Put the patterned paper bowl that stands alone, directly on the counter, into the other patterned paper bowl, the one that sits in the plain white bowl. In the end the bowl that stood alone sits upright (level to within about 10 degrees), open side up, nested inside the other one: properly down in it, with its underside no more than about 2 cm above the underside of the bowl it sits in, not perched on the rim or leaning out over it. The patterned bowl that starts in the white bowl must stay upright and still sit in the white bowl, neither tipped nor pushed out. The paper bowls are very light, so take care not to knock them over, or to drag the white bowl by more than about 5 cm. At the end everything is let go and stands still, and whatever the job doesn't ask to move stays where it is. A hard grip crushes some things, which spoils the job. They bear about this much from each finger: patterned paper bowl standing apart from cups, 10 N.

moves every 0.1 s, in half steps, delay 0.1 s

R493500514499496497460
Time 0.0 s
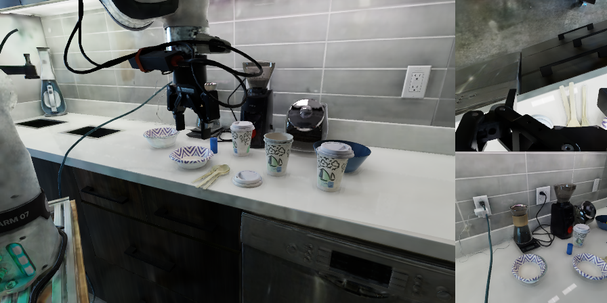C521 R477545384499600502428498569085e377436336

R485500529497492493460
R469502561495484487460
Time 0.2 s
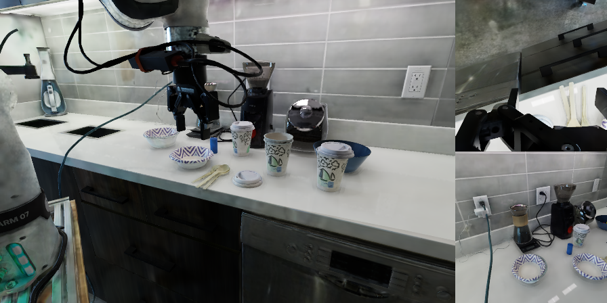C521 R477545385499600501428498569076e377436336

R455502588492478480461
R437506619489470473471
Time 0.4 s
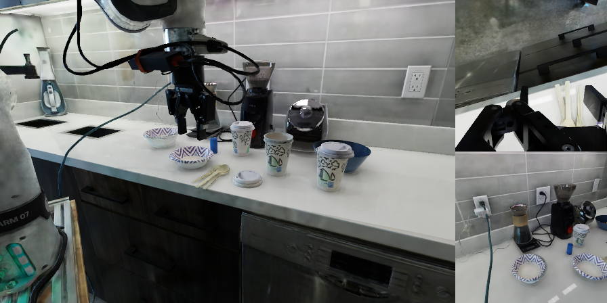C521 R476546389501600500424501566056e377436336

R425508635488466468481
R419516645487462462490
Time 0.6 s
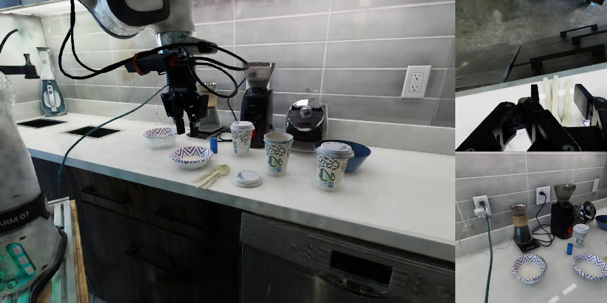C521 R471546399507600498420507559037e376436337

R419520645487462462500
R422530645487460462500
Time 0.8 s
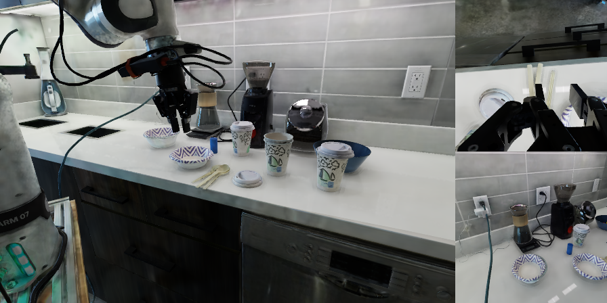C521 R465548410516599496415516550032e375436338

R426538645486460464500
R432554647486460464500
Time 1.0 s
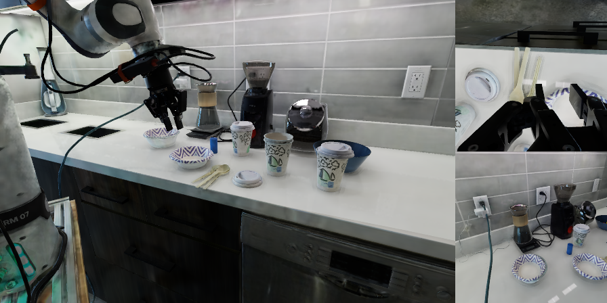C521 R458549421527596495412526540032e374436340

R433564650486462467500
R441574641487464472500
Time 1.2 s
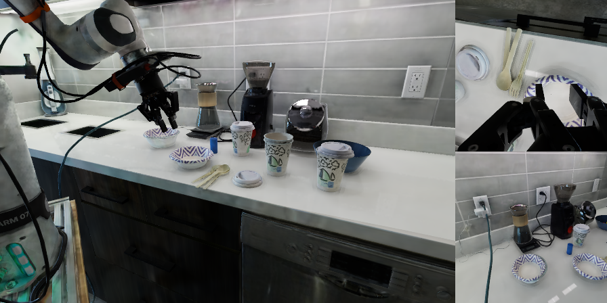C521 R452553431537593494412537528032e376435346

R453580630490468476500
R471580604491474482500
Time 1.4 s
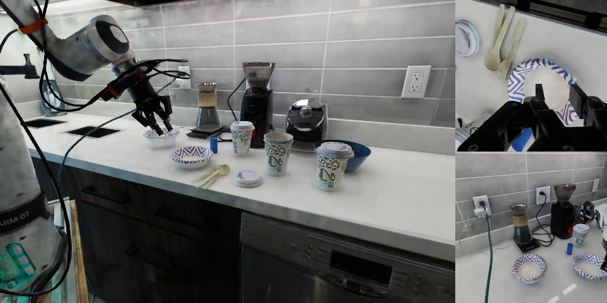C521 R447558440546589495413546517032e380434353

R483580583495480487500
R494566556496488492500
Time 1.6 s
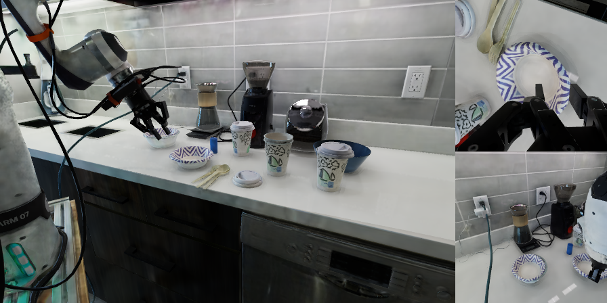C521 R444563447552586497415552509032e386434360

R501552537497492493500
R506528523499498494500
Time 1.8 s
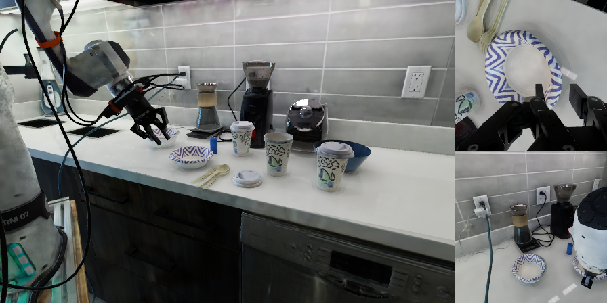C521 R443569450553585498415553505032e393435366

R508510517
R508498513
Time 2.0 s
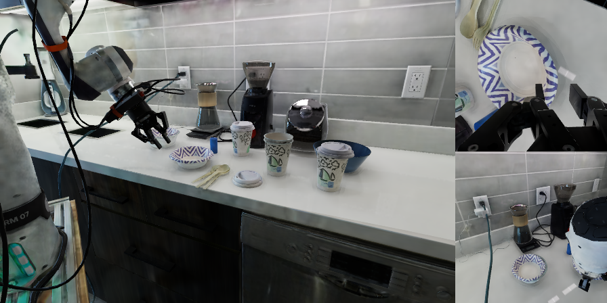C521 R442572452553585498415553504032e396435369

R509492508
R510492507
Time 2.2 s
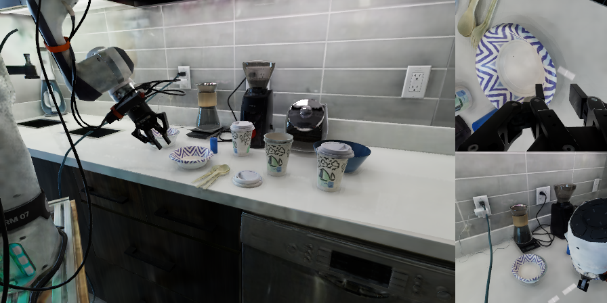C521 R442572452553585498415553504032e397435369

R509492504
R507494504
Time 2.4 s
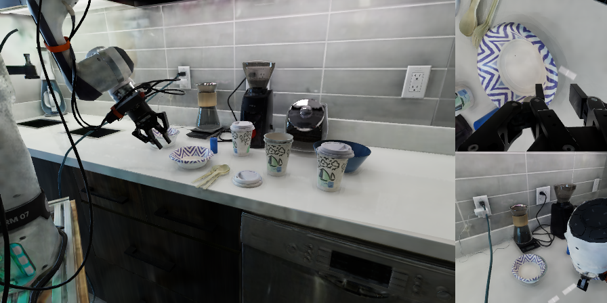C521 R443572452554584498416554504032e397435370

R505496503
hold
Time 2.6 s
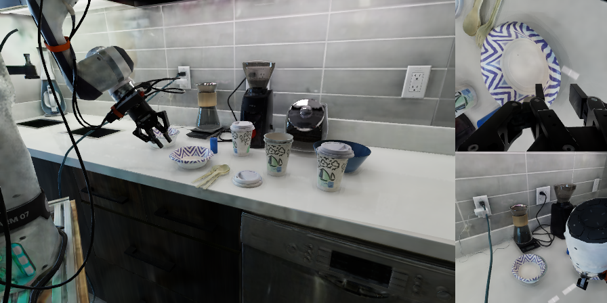C521 R443571453555584498416555504032e397435370

hold
hold
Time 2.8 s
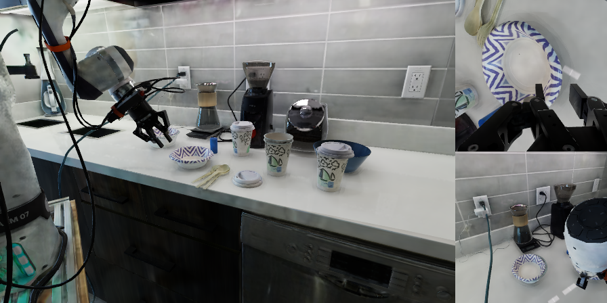C521 R444571453555583498417555505032e397436370

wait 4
R500512500498500492500
R503522499498500484500
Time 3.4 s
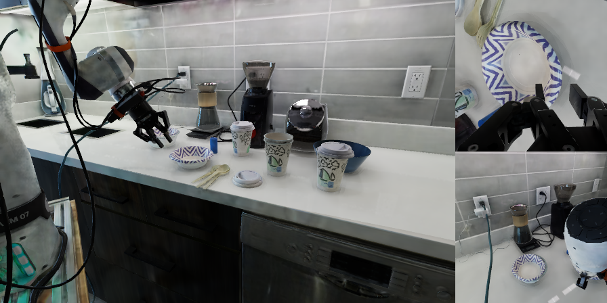C521 R444571453555583498417555505032e398436370

R509536501498500474500
R513546502498500470500
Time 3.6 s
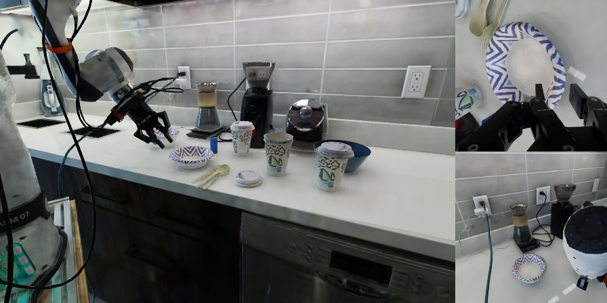C521 R445572452560580498420560504032e399436371

R518552505499500480500
R520552506499500490500
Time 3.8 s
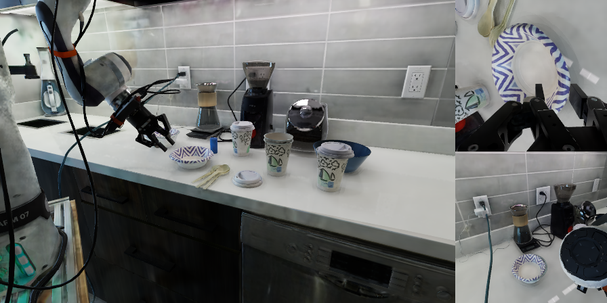C521 R447574452567575498426567504032e403437375

R521544505
R522536503
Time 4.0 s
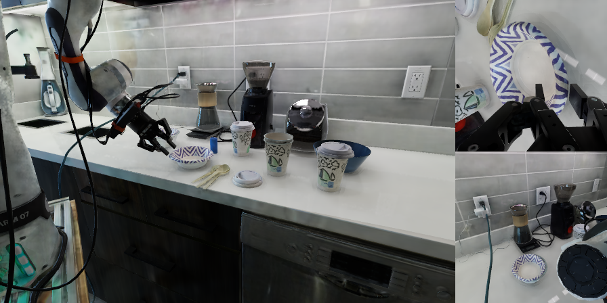C521 R448578452569573498427569504032e408439378

R522532500
R518526498
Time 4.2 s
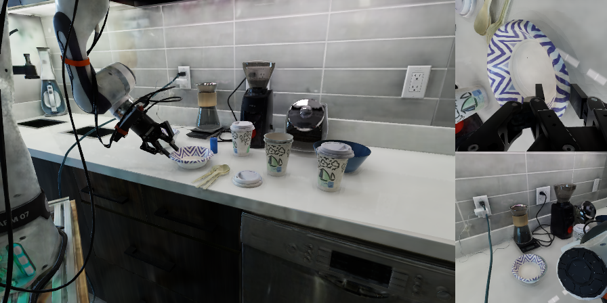C521 R450580453569572498428569504032e410441380

R515524496
R511520495
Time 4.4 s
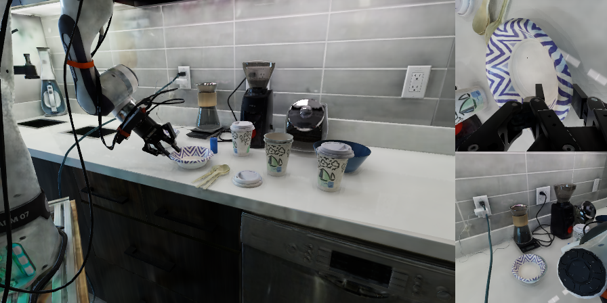C521 R451582453569572498428569504032e412442381

R509520494
R509520494
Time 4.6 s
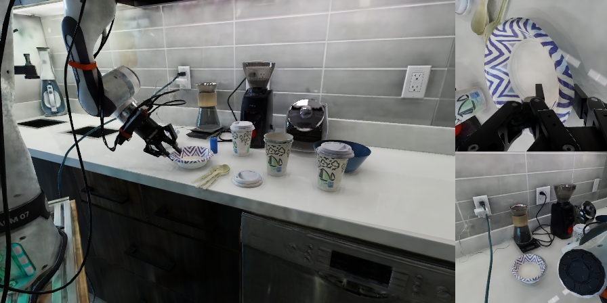C521 R452583453569572498428569504032e413442381

R510522492
R507518493
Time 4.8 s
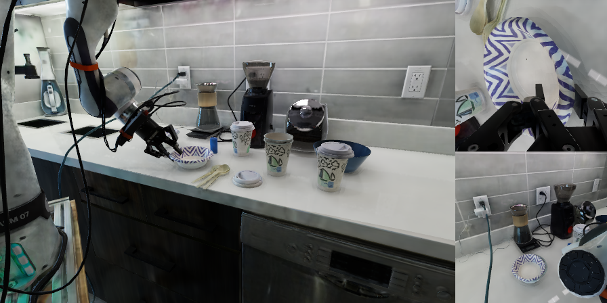C521 R452583453569572498428569504032e414443382

R504514493
R502510494
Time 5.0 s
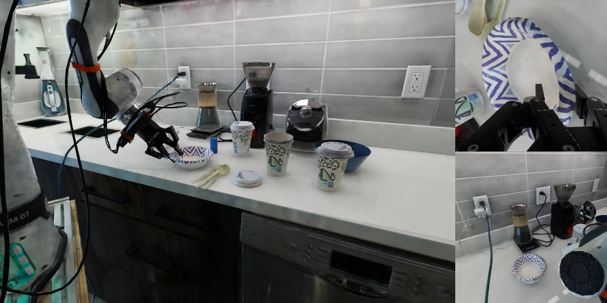C521 R453584453569572498428569504032e415443382

R502508494
R502508494
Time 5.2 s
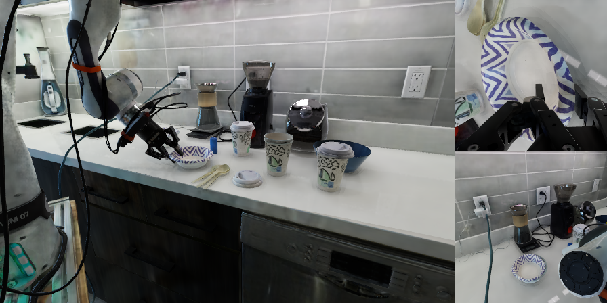C521 R453585453569573498427569504032e416443383

R500506493
R498504496
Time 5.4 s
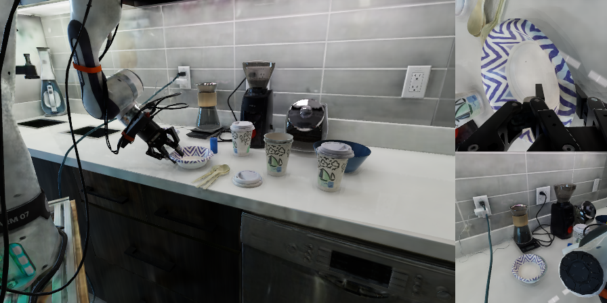C521 R454585453569573497427569504032e416443383

R496502499
R496500499
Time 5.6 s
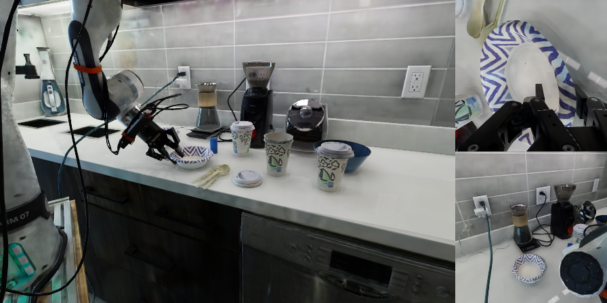C521 R454585452569573497427569504032e416444383

hold
hold
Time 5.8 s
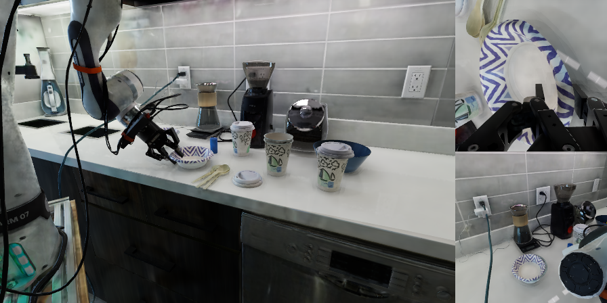C521 R453586453569573497428569504032e416444383

hold
hold
R498508499500500500484
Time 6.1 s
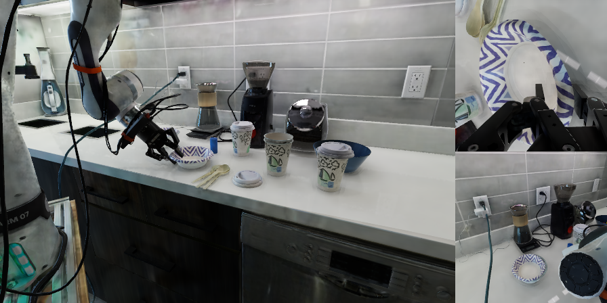C521 R453586453569573497428569504032e416444383

R498516499500500500484
R501520498500500500489
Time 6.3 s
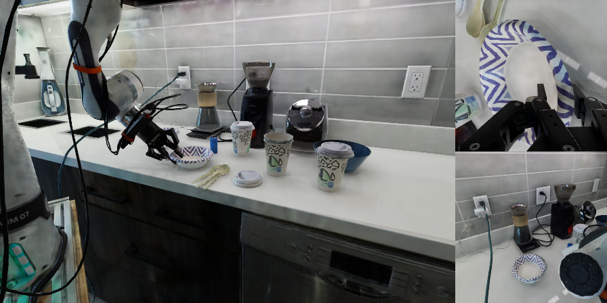C521 R453586453569573497428569503023e416444383

R503520499
R504516501
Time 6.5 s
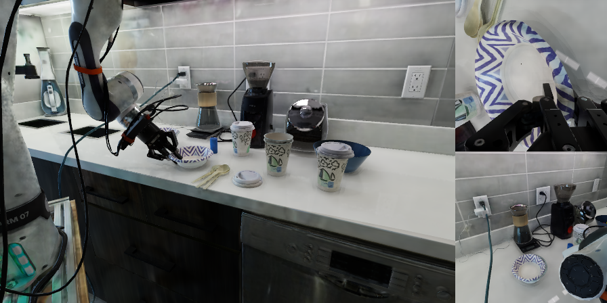C521 R453586452569573497427569503015e416444384

R506512502
R509512501
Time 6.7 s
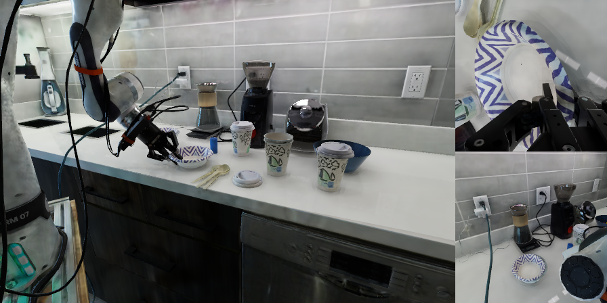C521 R454587452569572498428569503016e416444384

R510512499
R512504501
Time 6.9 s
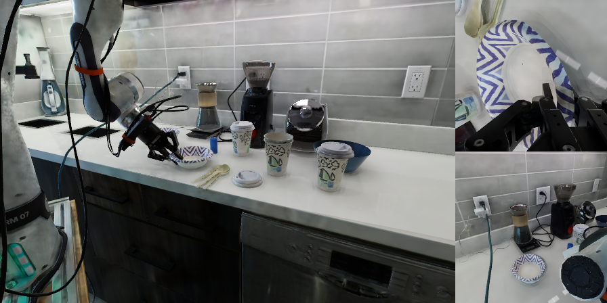C521 R454587452569572498428569503016e417444384

R512498501
R509482501
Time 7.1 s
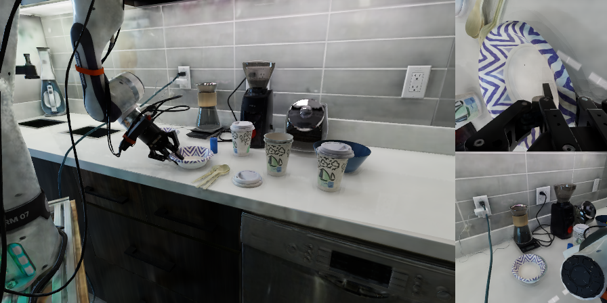C521 R455587452569572497428569503016e417444384

R506466502
R505440503
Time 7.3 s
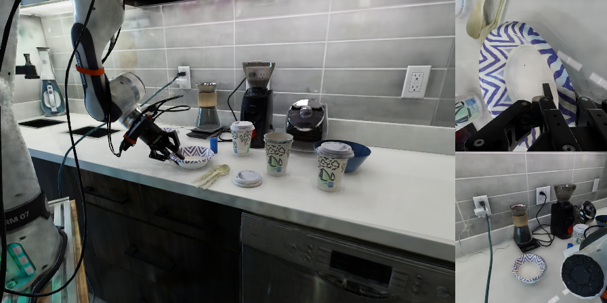C521 R455587452569572497428569504016e416444384

R503416499
R499400502
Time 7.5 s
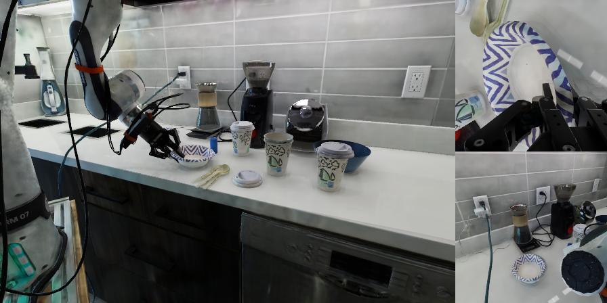C521 R455585453569572498428569504016e416444383

R494390501
R485400504
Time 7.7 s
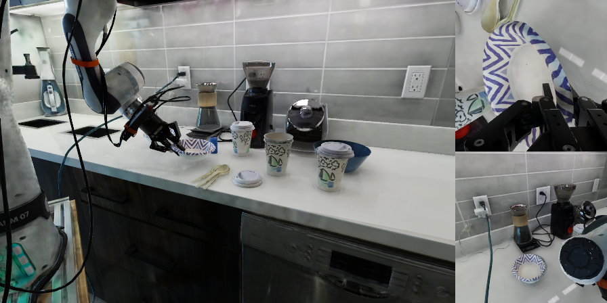C521 R456578455569573498428569505016e410440379

R479412505
R479438503
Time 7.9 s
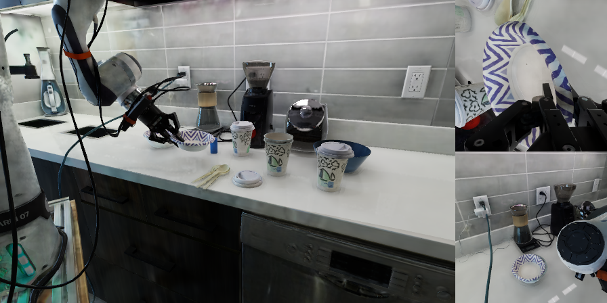C521 R455570456569572498428569505016e405438376

R479458503
R483478496
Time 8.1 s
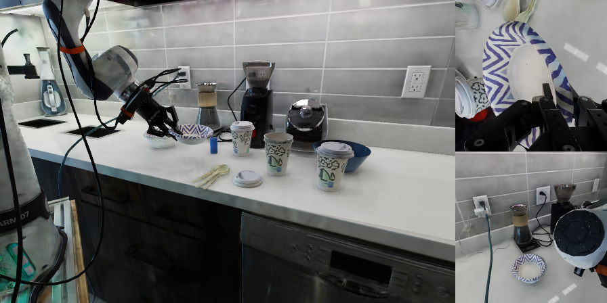C521 R454566458569572498428569505016e402437373

R488488492495500504500
R491494492495500504500
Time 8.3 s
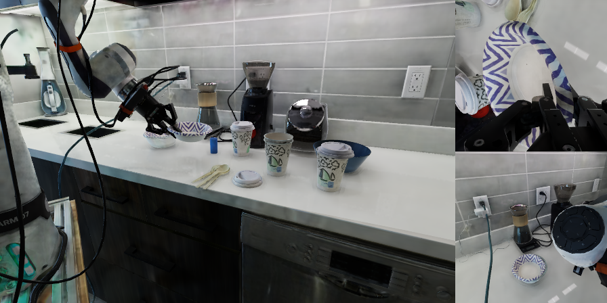C521 R453564458569572499428569505016e401437373

R492494490495500504500
R494494491
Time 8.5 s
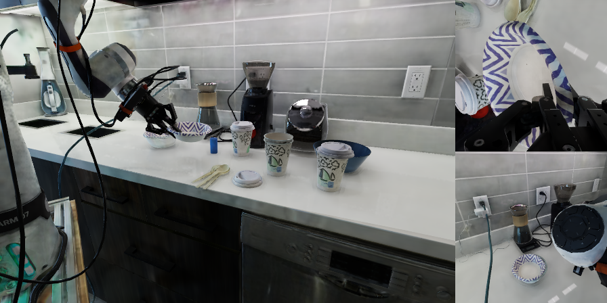C521 R453564458569572498428569505016e401437373

R494494491
R494494494
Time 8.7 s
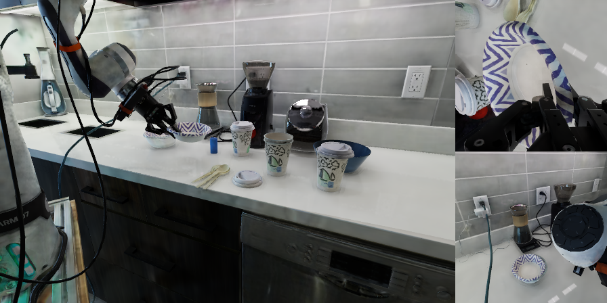C521 R453564458569573498427569505016e400436372

R496494495
R499496494
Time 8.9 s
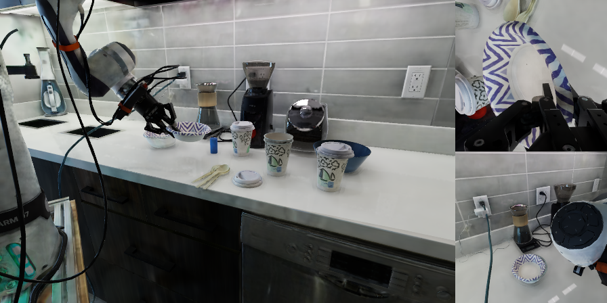C521 R452564458568573497427568504016e400436372

R502500494
R502502497
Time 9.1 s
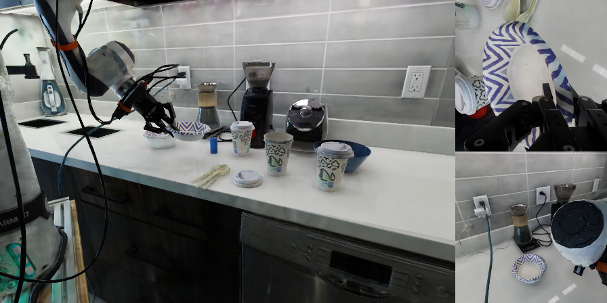C521 R452563457568573497427568504016e399436372

hold
hold
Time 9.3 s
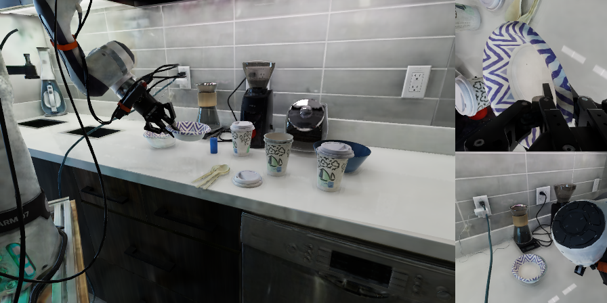C521 R452563457568573497427568504016e399436371

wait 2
R493500510500494500500
R487498520500490500500
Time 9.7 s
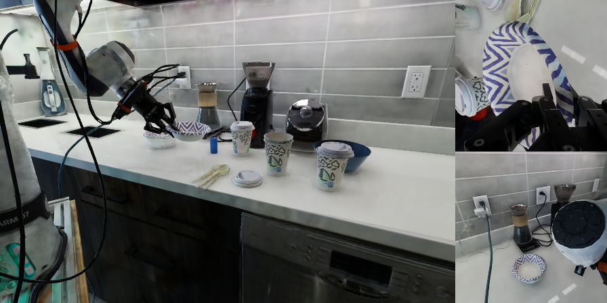C521 R452563457568573497427568504016e399436371

R473496537500482500500
R463492552501474498500
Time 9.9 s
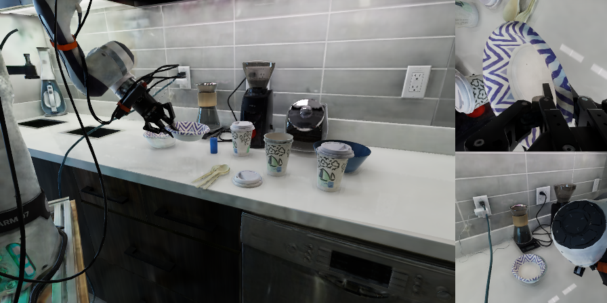C521 R451564458568574499426568502016e399436371

R451488569499466497500
R446486584501460496500
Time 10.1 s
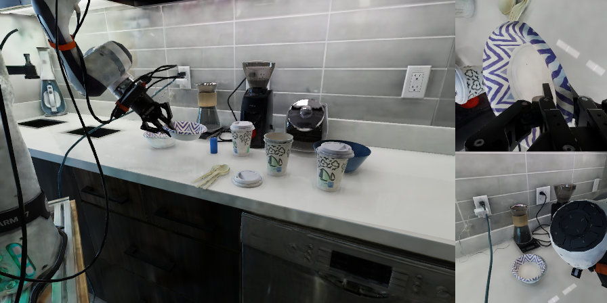C521 R448564461567574502426567498016e398436372

R441486591501458496500
R439490594501456496500
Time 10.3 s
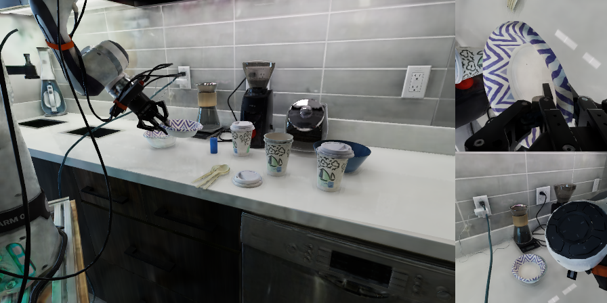C521 R443562466567574509427567491016e398436372

R438498596501456498500
R438504598501456498500
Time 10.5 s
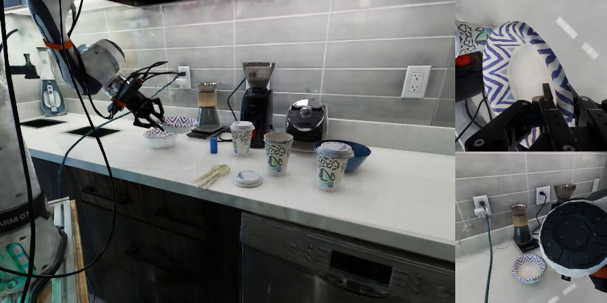C521 R438561472566573516429568483016e397436372

R437510600500456500500
R436514602500456500500
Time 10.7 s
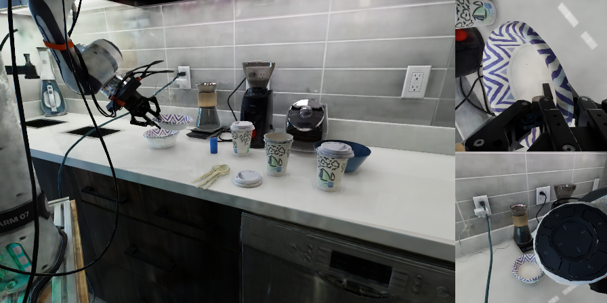C521 R434560477564573524431568475016e398436373

R433518602500456500500
R433520602500458500500
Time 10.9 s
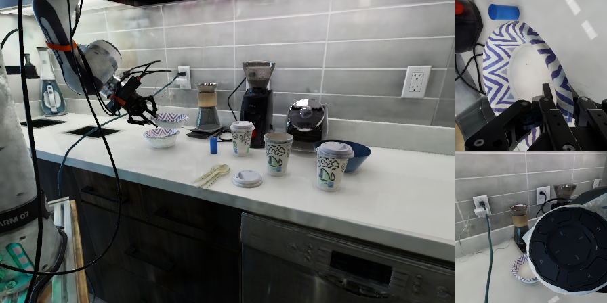C521 R429561483561573530434568468016e400437375

R439520594500460500500
R445522588500464500500
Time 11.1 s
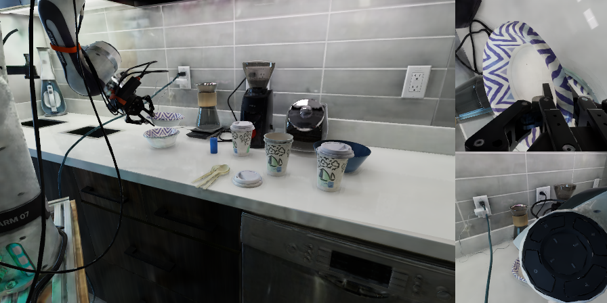C521 R424561489558573537438569461016e402438378

R458520573500472500500
R469520561500478500500
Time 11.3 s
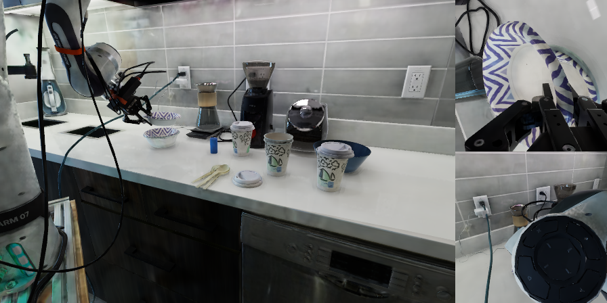C521 R420562494555573541442568456016e404440380

R480516544502486501500
R489514534502492501500
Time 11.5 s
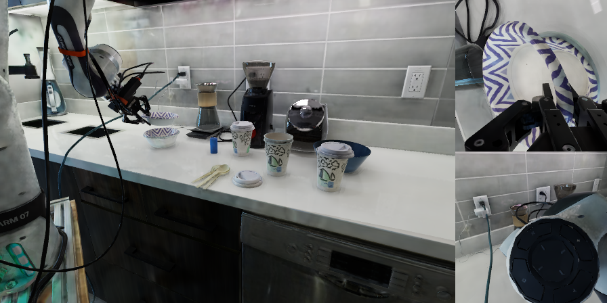C521 R418562497553573543444568453016e405441382

R495510525
R497508522
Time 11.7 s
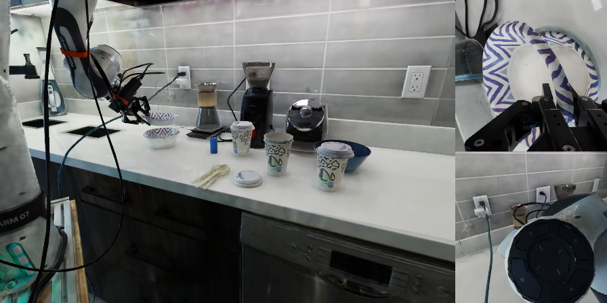C521 R417563498552573544444568452016e406441383

R497508519
R498508518
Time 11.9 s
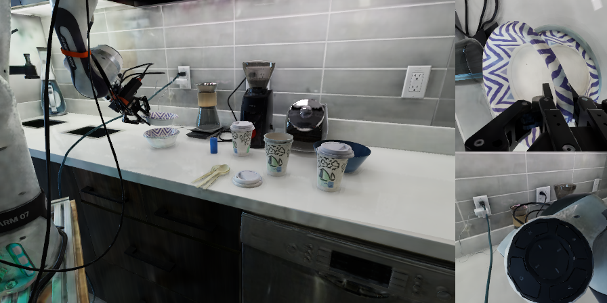C521 R417563498552573544444568452016e406441383

R499510516
R502508511
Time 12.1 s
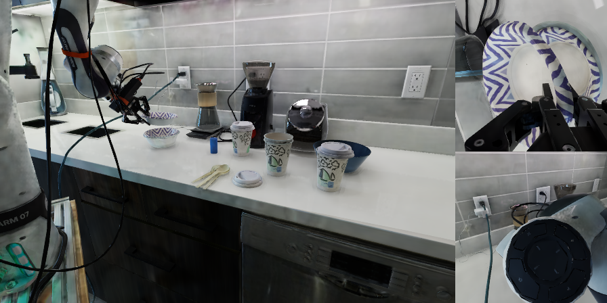C521 R417563499551573545445568452016e407442384

R503506507
R503502502
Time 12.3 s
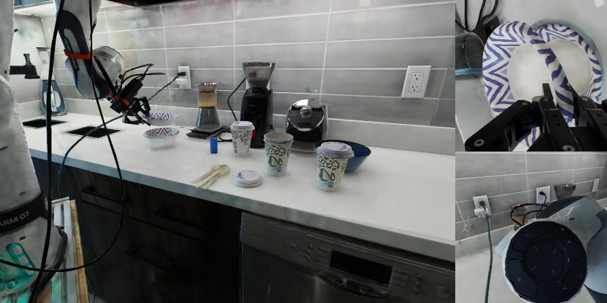C521 R417564500551573545445568451016e408442385

hold
R501496498
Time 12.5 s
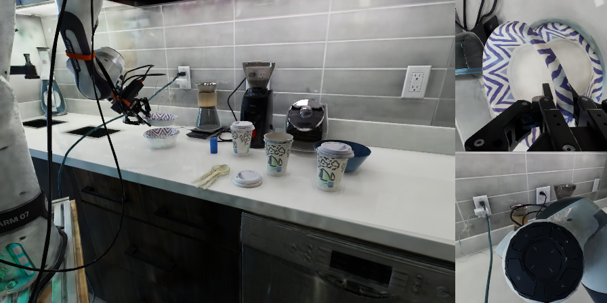C521 R417564501550574545445568451016e408443385

R502496497
R502496497
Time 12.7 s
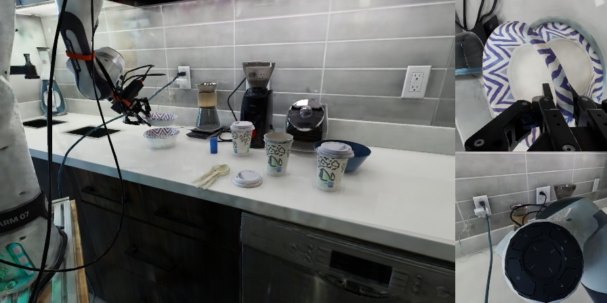C521 R417564501550574545445568451016e408443386

R502496497
R502496497
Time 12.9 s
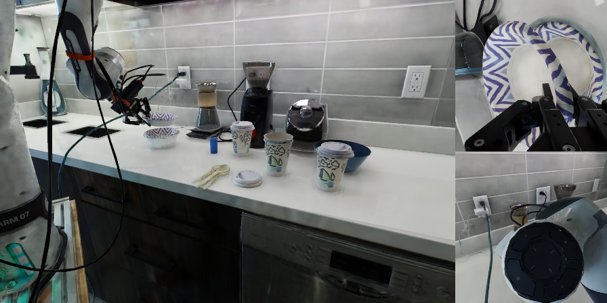C521 R417564501550573545445568452016e408443386

R502496497
R502496497
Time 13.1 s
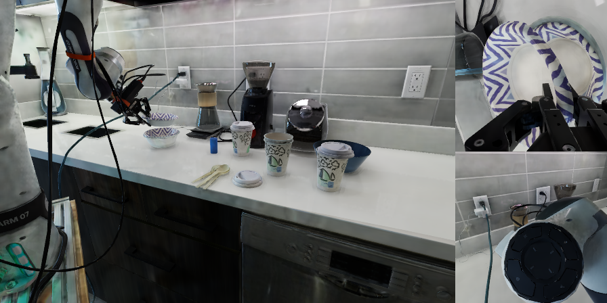C521 R417564501551573545445568452016e408443386

R502496497
R502502501
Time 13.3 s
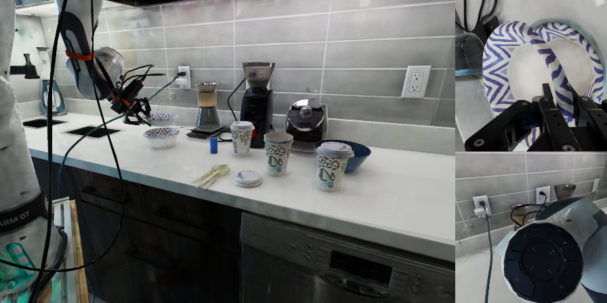C521 R417564501551573545445568452016e408443386

R501506506
R501520506
R500534507
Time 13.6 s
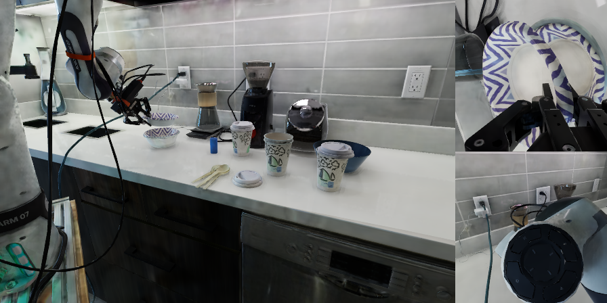C521 R417564501551573546445569452016e408443386

R498542506
R497546508
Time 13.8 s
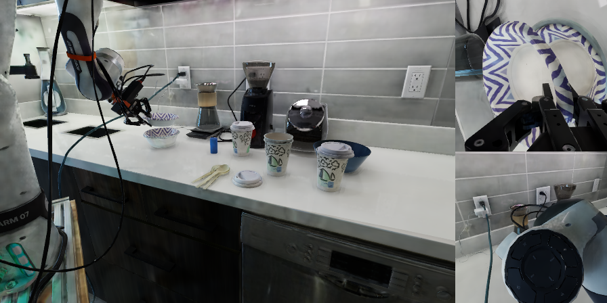C521 R418565501552572546446569453016e408443386

R497542508
R496534509
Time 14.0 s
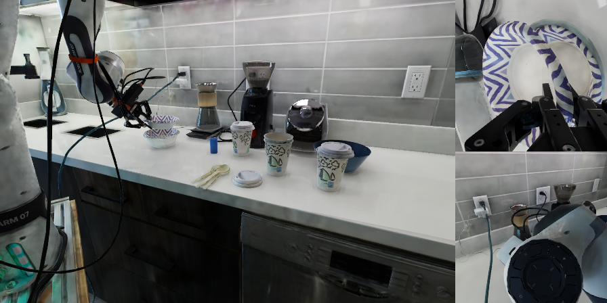C521 R418567501552572546446570453016e409444387

R496528509
R496522509
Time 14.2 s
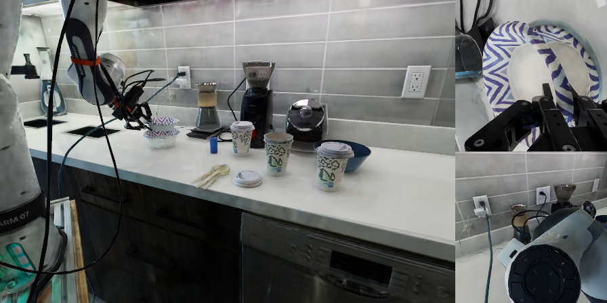C521 R418569501552572546446569452016e410445389

R496516509
R497514508
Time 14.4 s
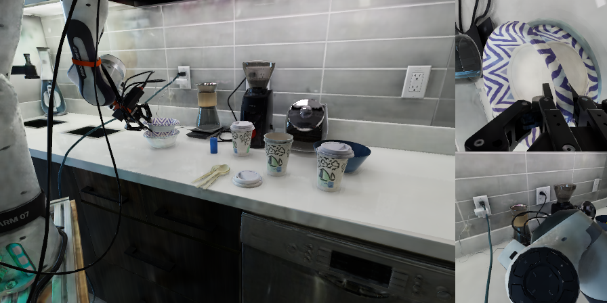C521 R418570501552572546446569452016e411445389

R497512508
R497512508
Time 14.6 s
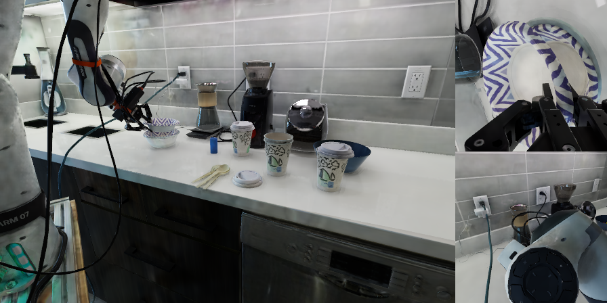C521 R418570501552572546446569453016e411445390

R497512505
R497510505
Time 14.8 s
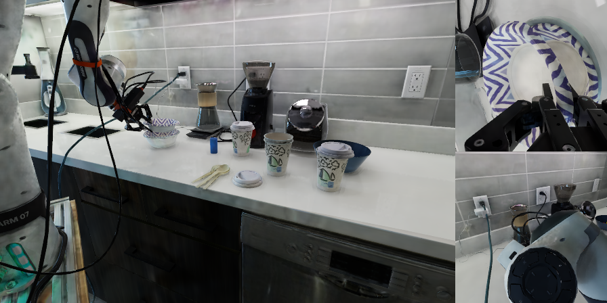C521 R417571501552573546445569452016e411446390

R499506502
hold
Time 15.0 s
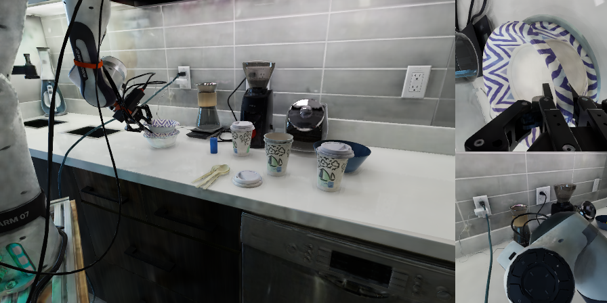C521 R417572502551573545445568452016e412446391

hold
R500496500
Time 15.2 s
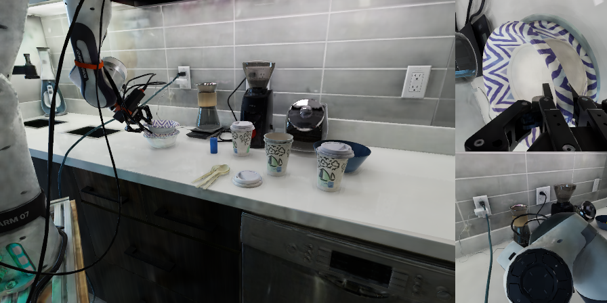C521 R417572502551573545445568452016e412447391

R500496500
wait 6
R499494497496500502516
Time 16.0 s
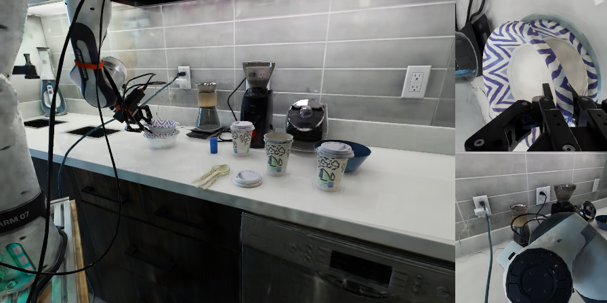C521 R417572502551573545445568452016e412447391

R499492497494500506516
R499488494487500513512
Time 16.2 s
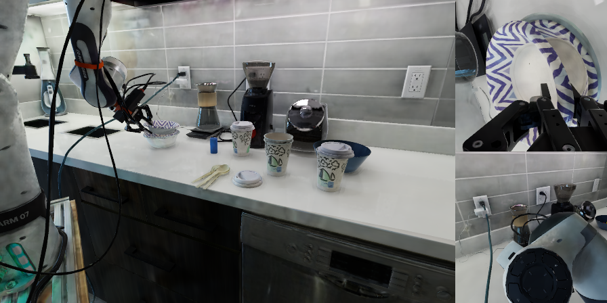C521 R417572502551573545445568452025e412447391

R497486493482498519500
R492484490479498524500
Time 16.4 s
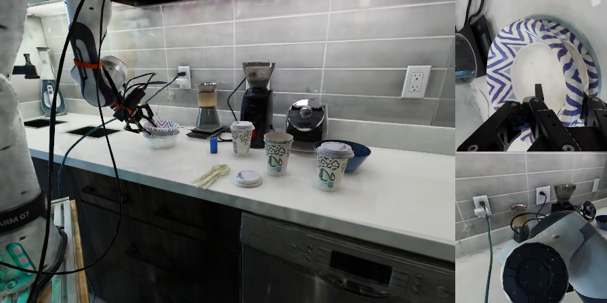C521 R417572502550575543443566451033e412447391

R489484488480498525500
R477488480482498524500
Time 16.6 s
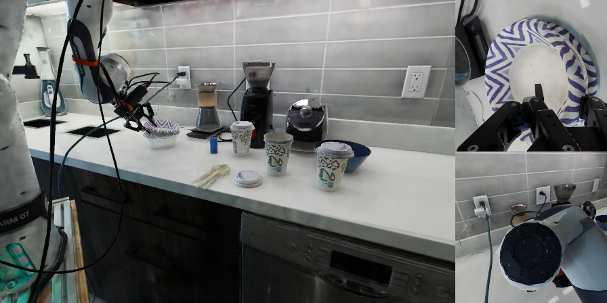C521 R417571502546580539440560448033e412446390

R469490474483496522500
R464476471488496518500
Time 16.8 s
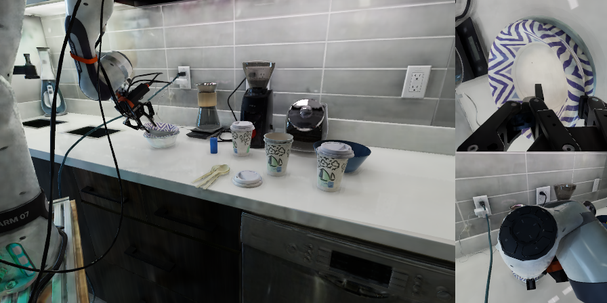C521 R417570501543583536437556446033e412446389

R465460467490496515500
R474432468492496512500
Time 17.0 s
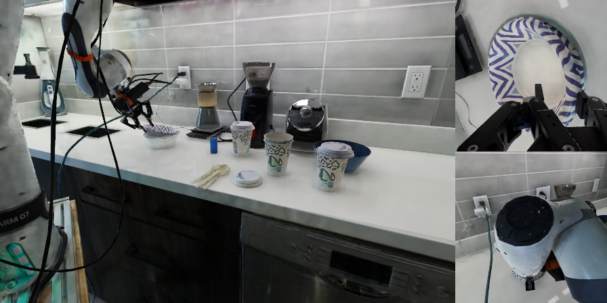C521 R414570500539586533435551444033e412445388

R481412470494496508500
R491410474497496505500
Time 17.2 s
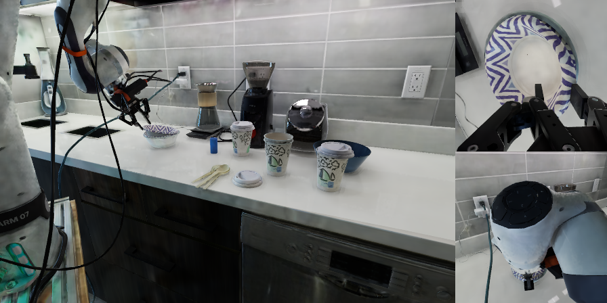C521 R411565499536588531433547443033e410443385

R497420476
R498450477
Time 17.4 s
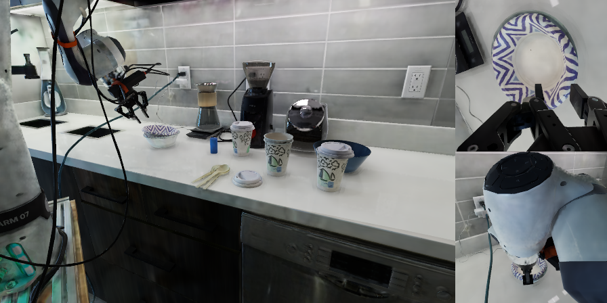C521 R410558499535589530433546442033e406440381

R502474479
R502492482
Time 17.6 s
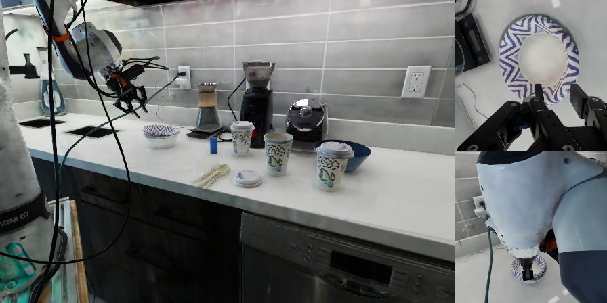C521 R410554498536588530433547442033e402438378

R502500487
R499502490
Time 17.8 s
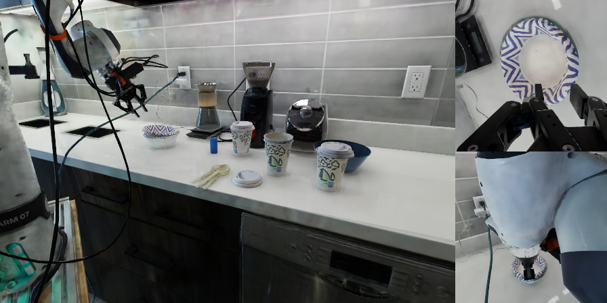C521 R410553497536588530434547442033e401438377

R498502492
R500500493
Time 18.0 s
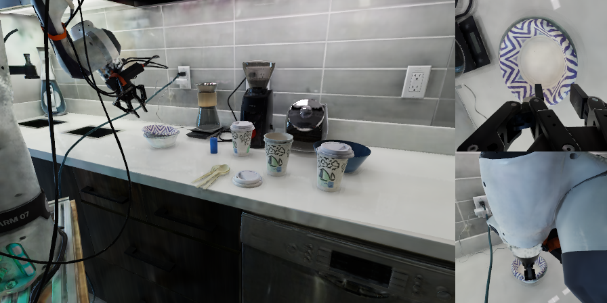C521 R410554497535589530433546442033e401438377

R499498494
R498496496
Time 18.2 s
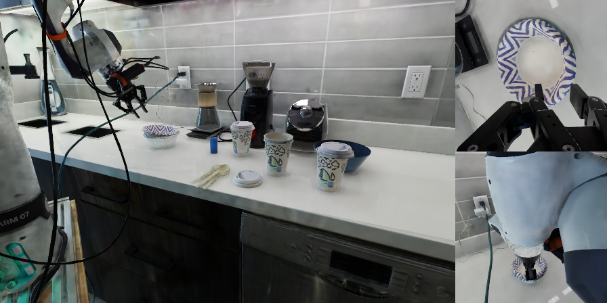C521 R410554496534589530433545441033e401438376

R498496499
hold
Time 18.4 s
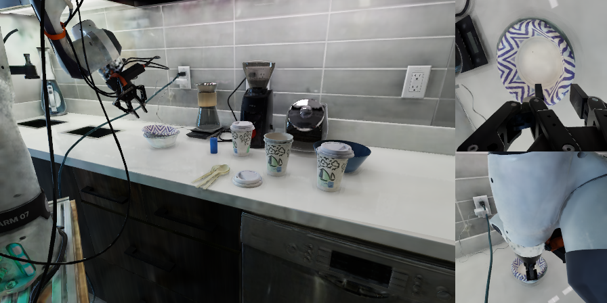C521 R410554496534589530433545441033e401437376

hold
hold
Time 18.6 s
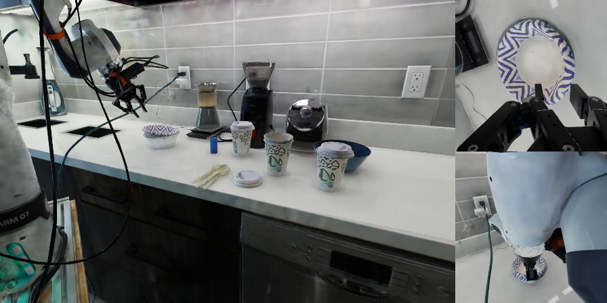C521 R410553496534589531433546441033e400437375

hold
hold
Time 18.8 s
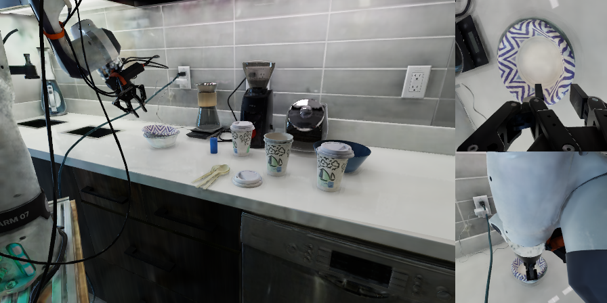C521 R410553496534589531433546441033e400437375

hold
hold
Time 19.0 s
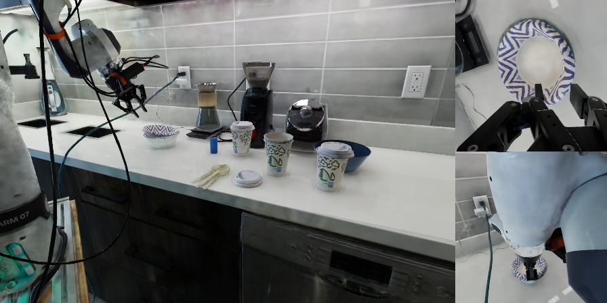C521 R410553496534589531433546441033e400437375

hold
hold
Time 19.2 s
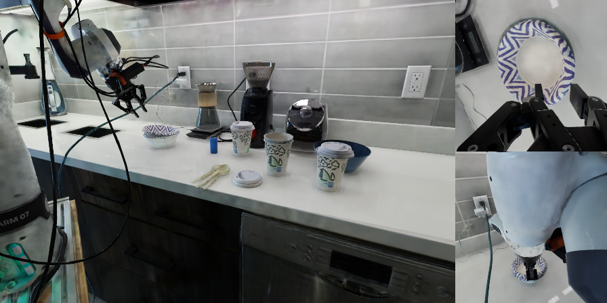C521 R410553496534589531433546441033e400437375

hold
hold
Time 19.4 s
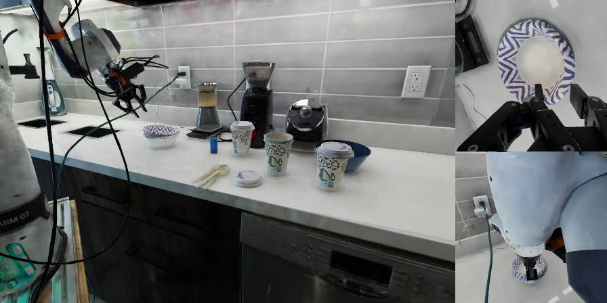C521 R410553496534589531433546441033e400437375

hold
hold
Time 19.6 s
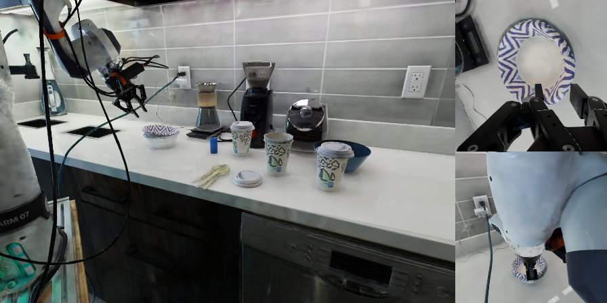C521 R410553496534589531433546441033e400437375

hold
hold
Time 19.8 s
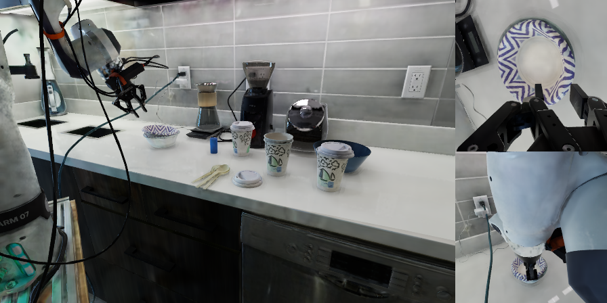C521 R410553496534589531433546441033e400437375

done
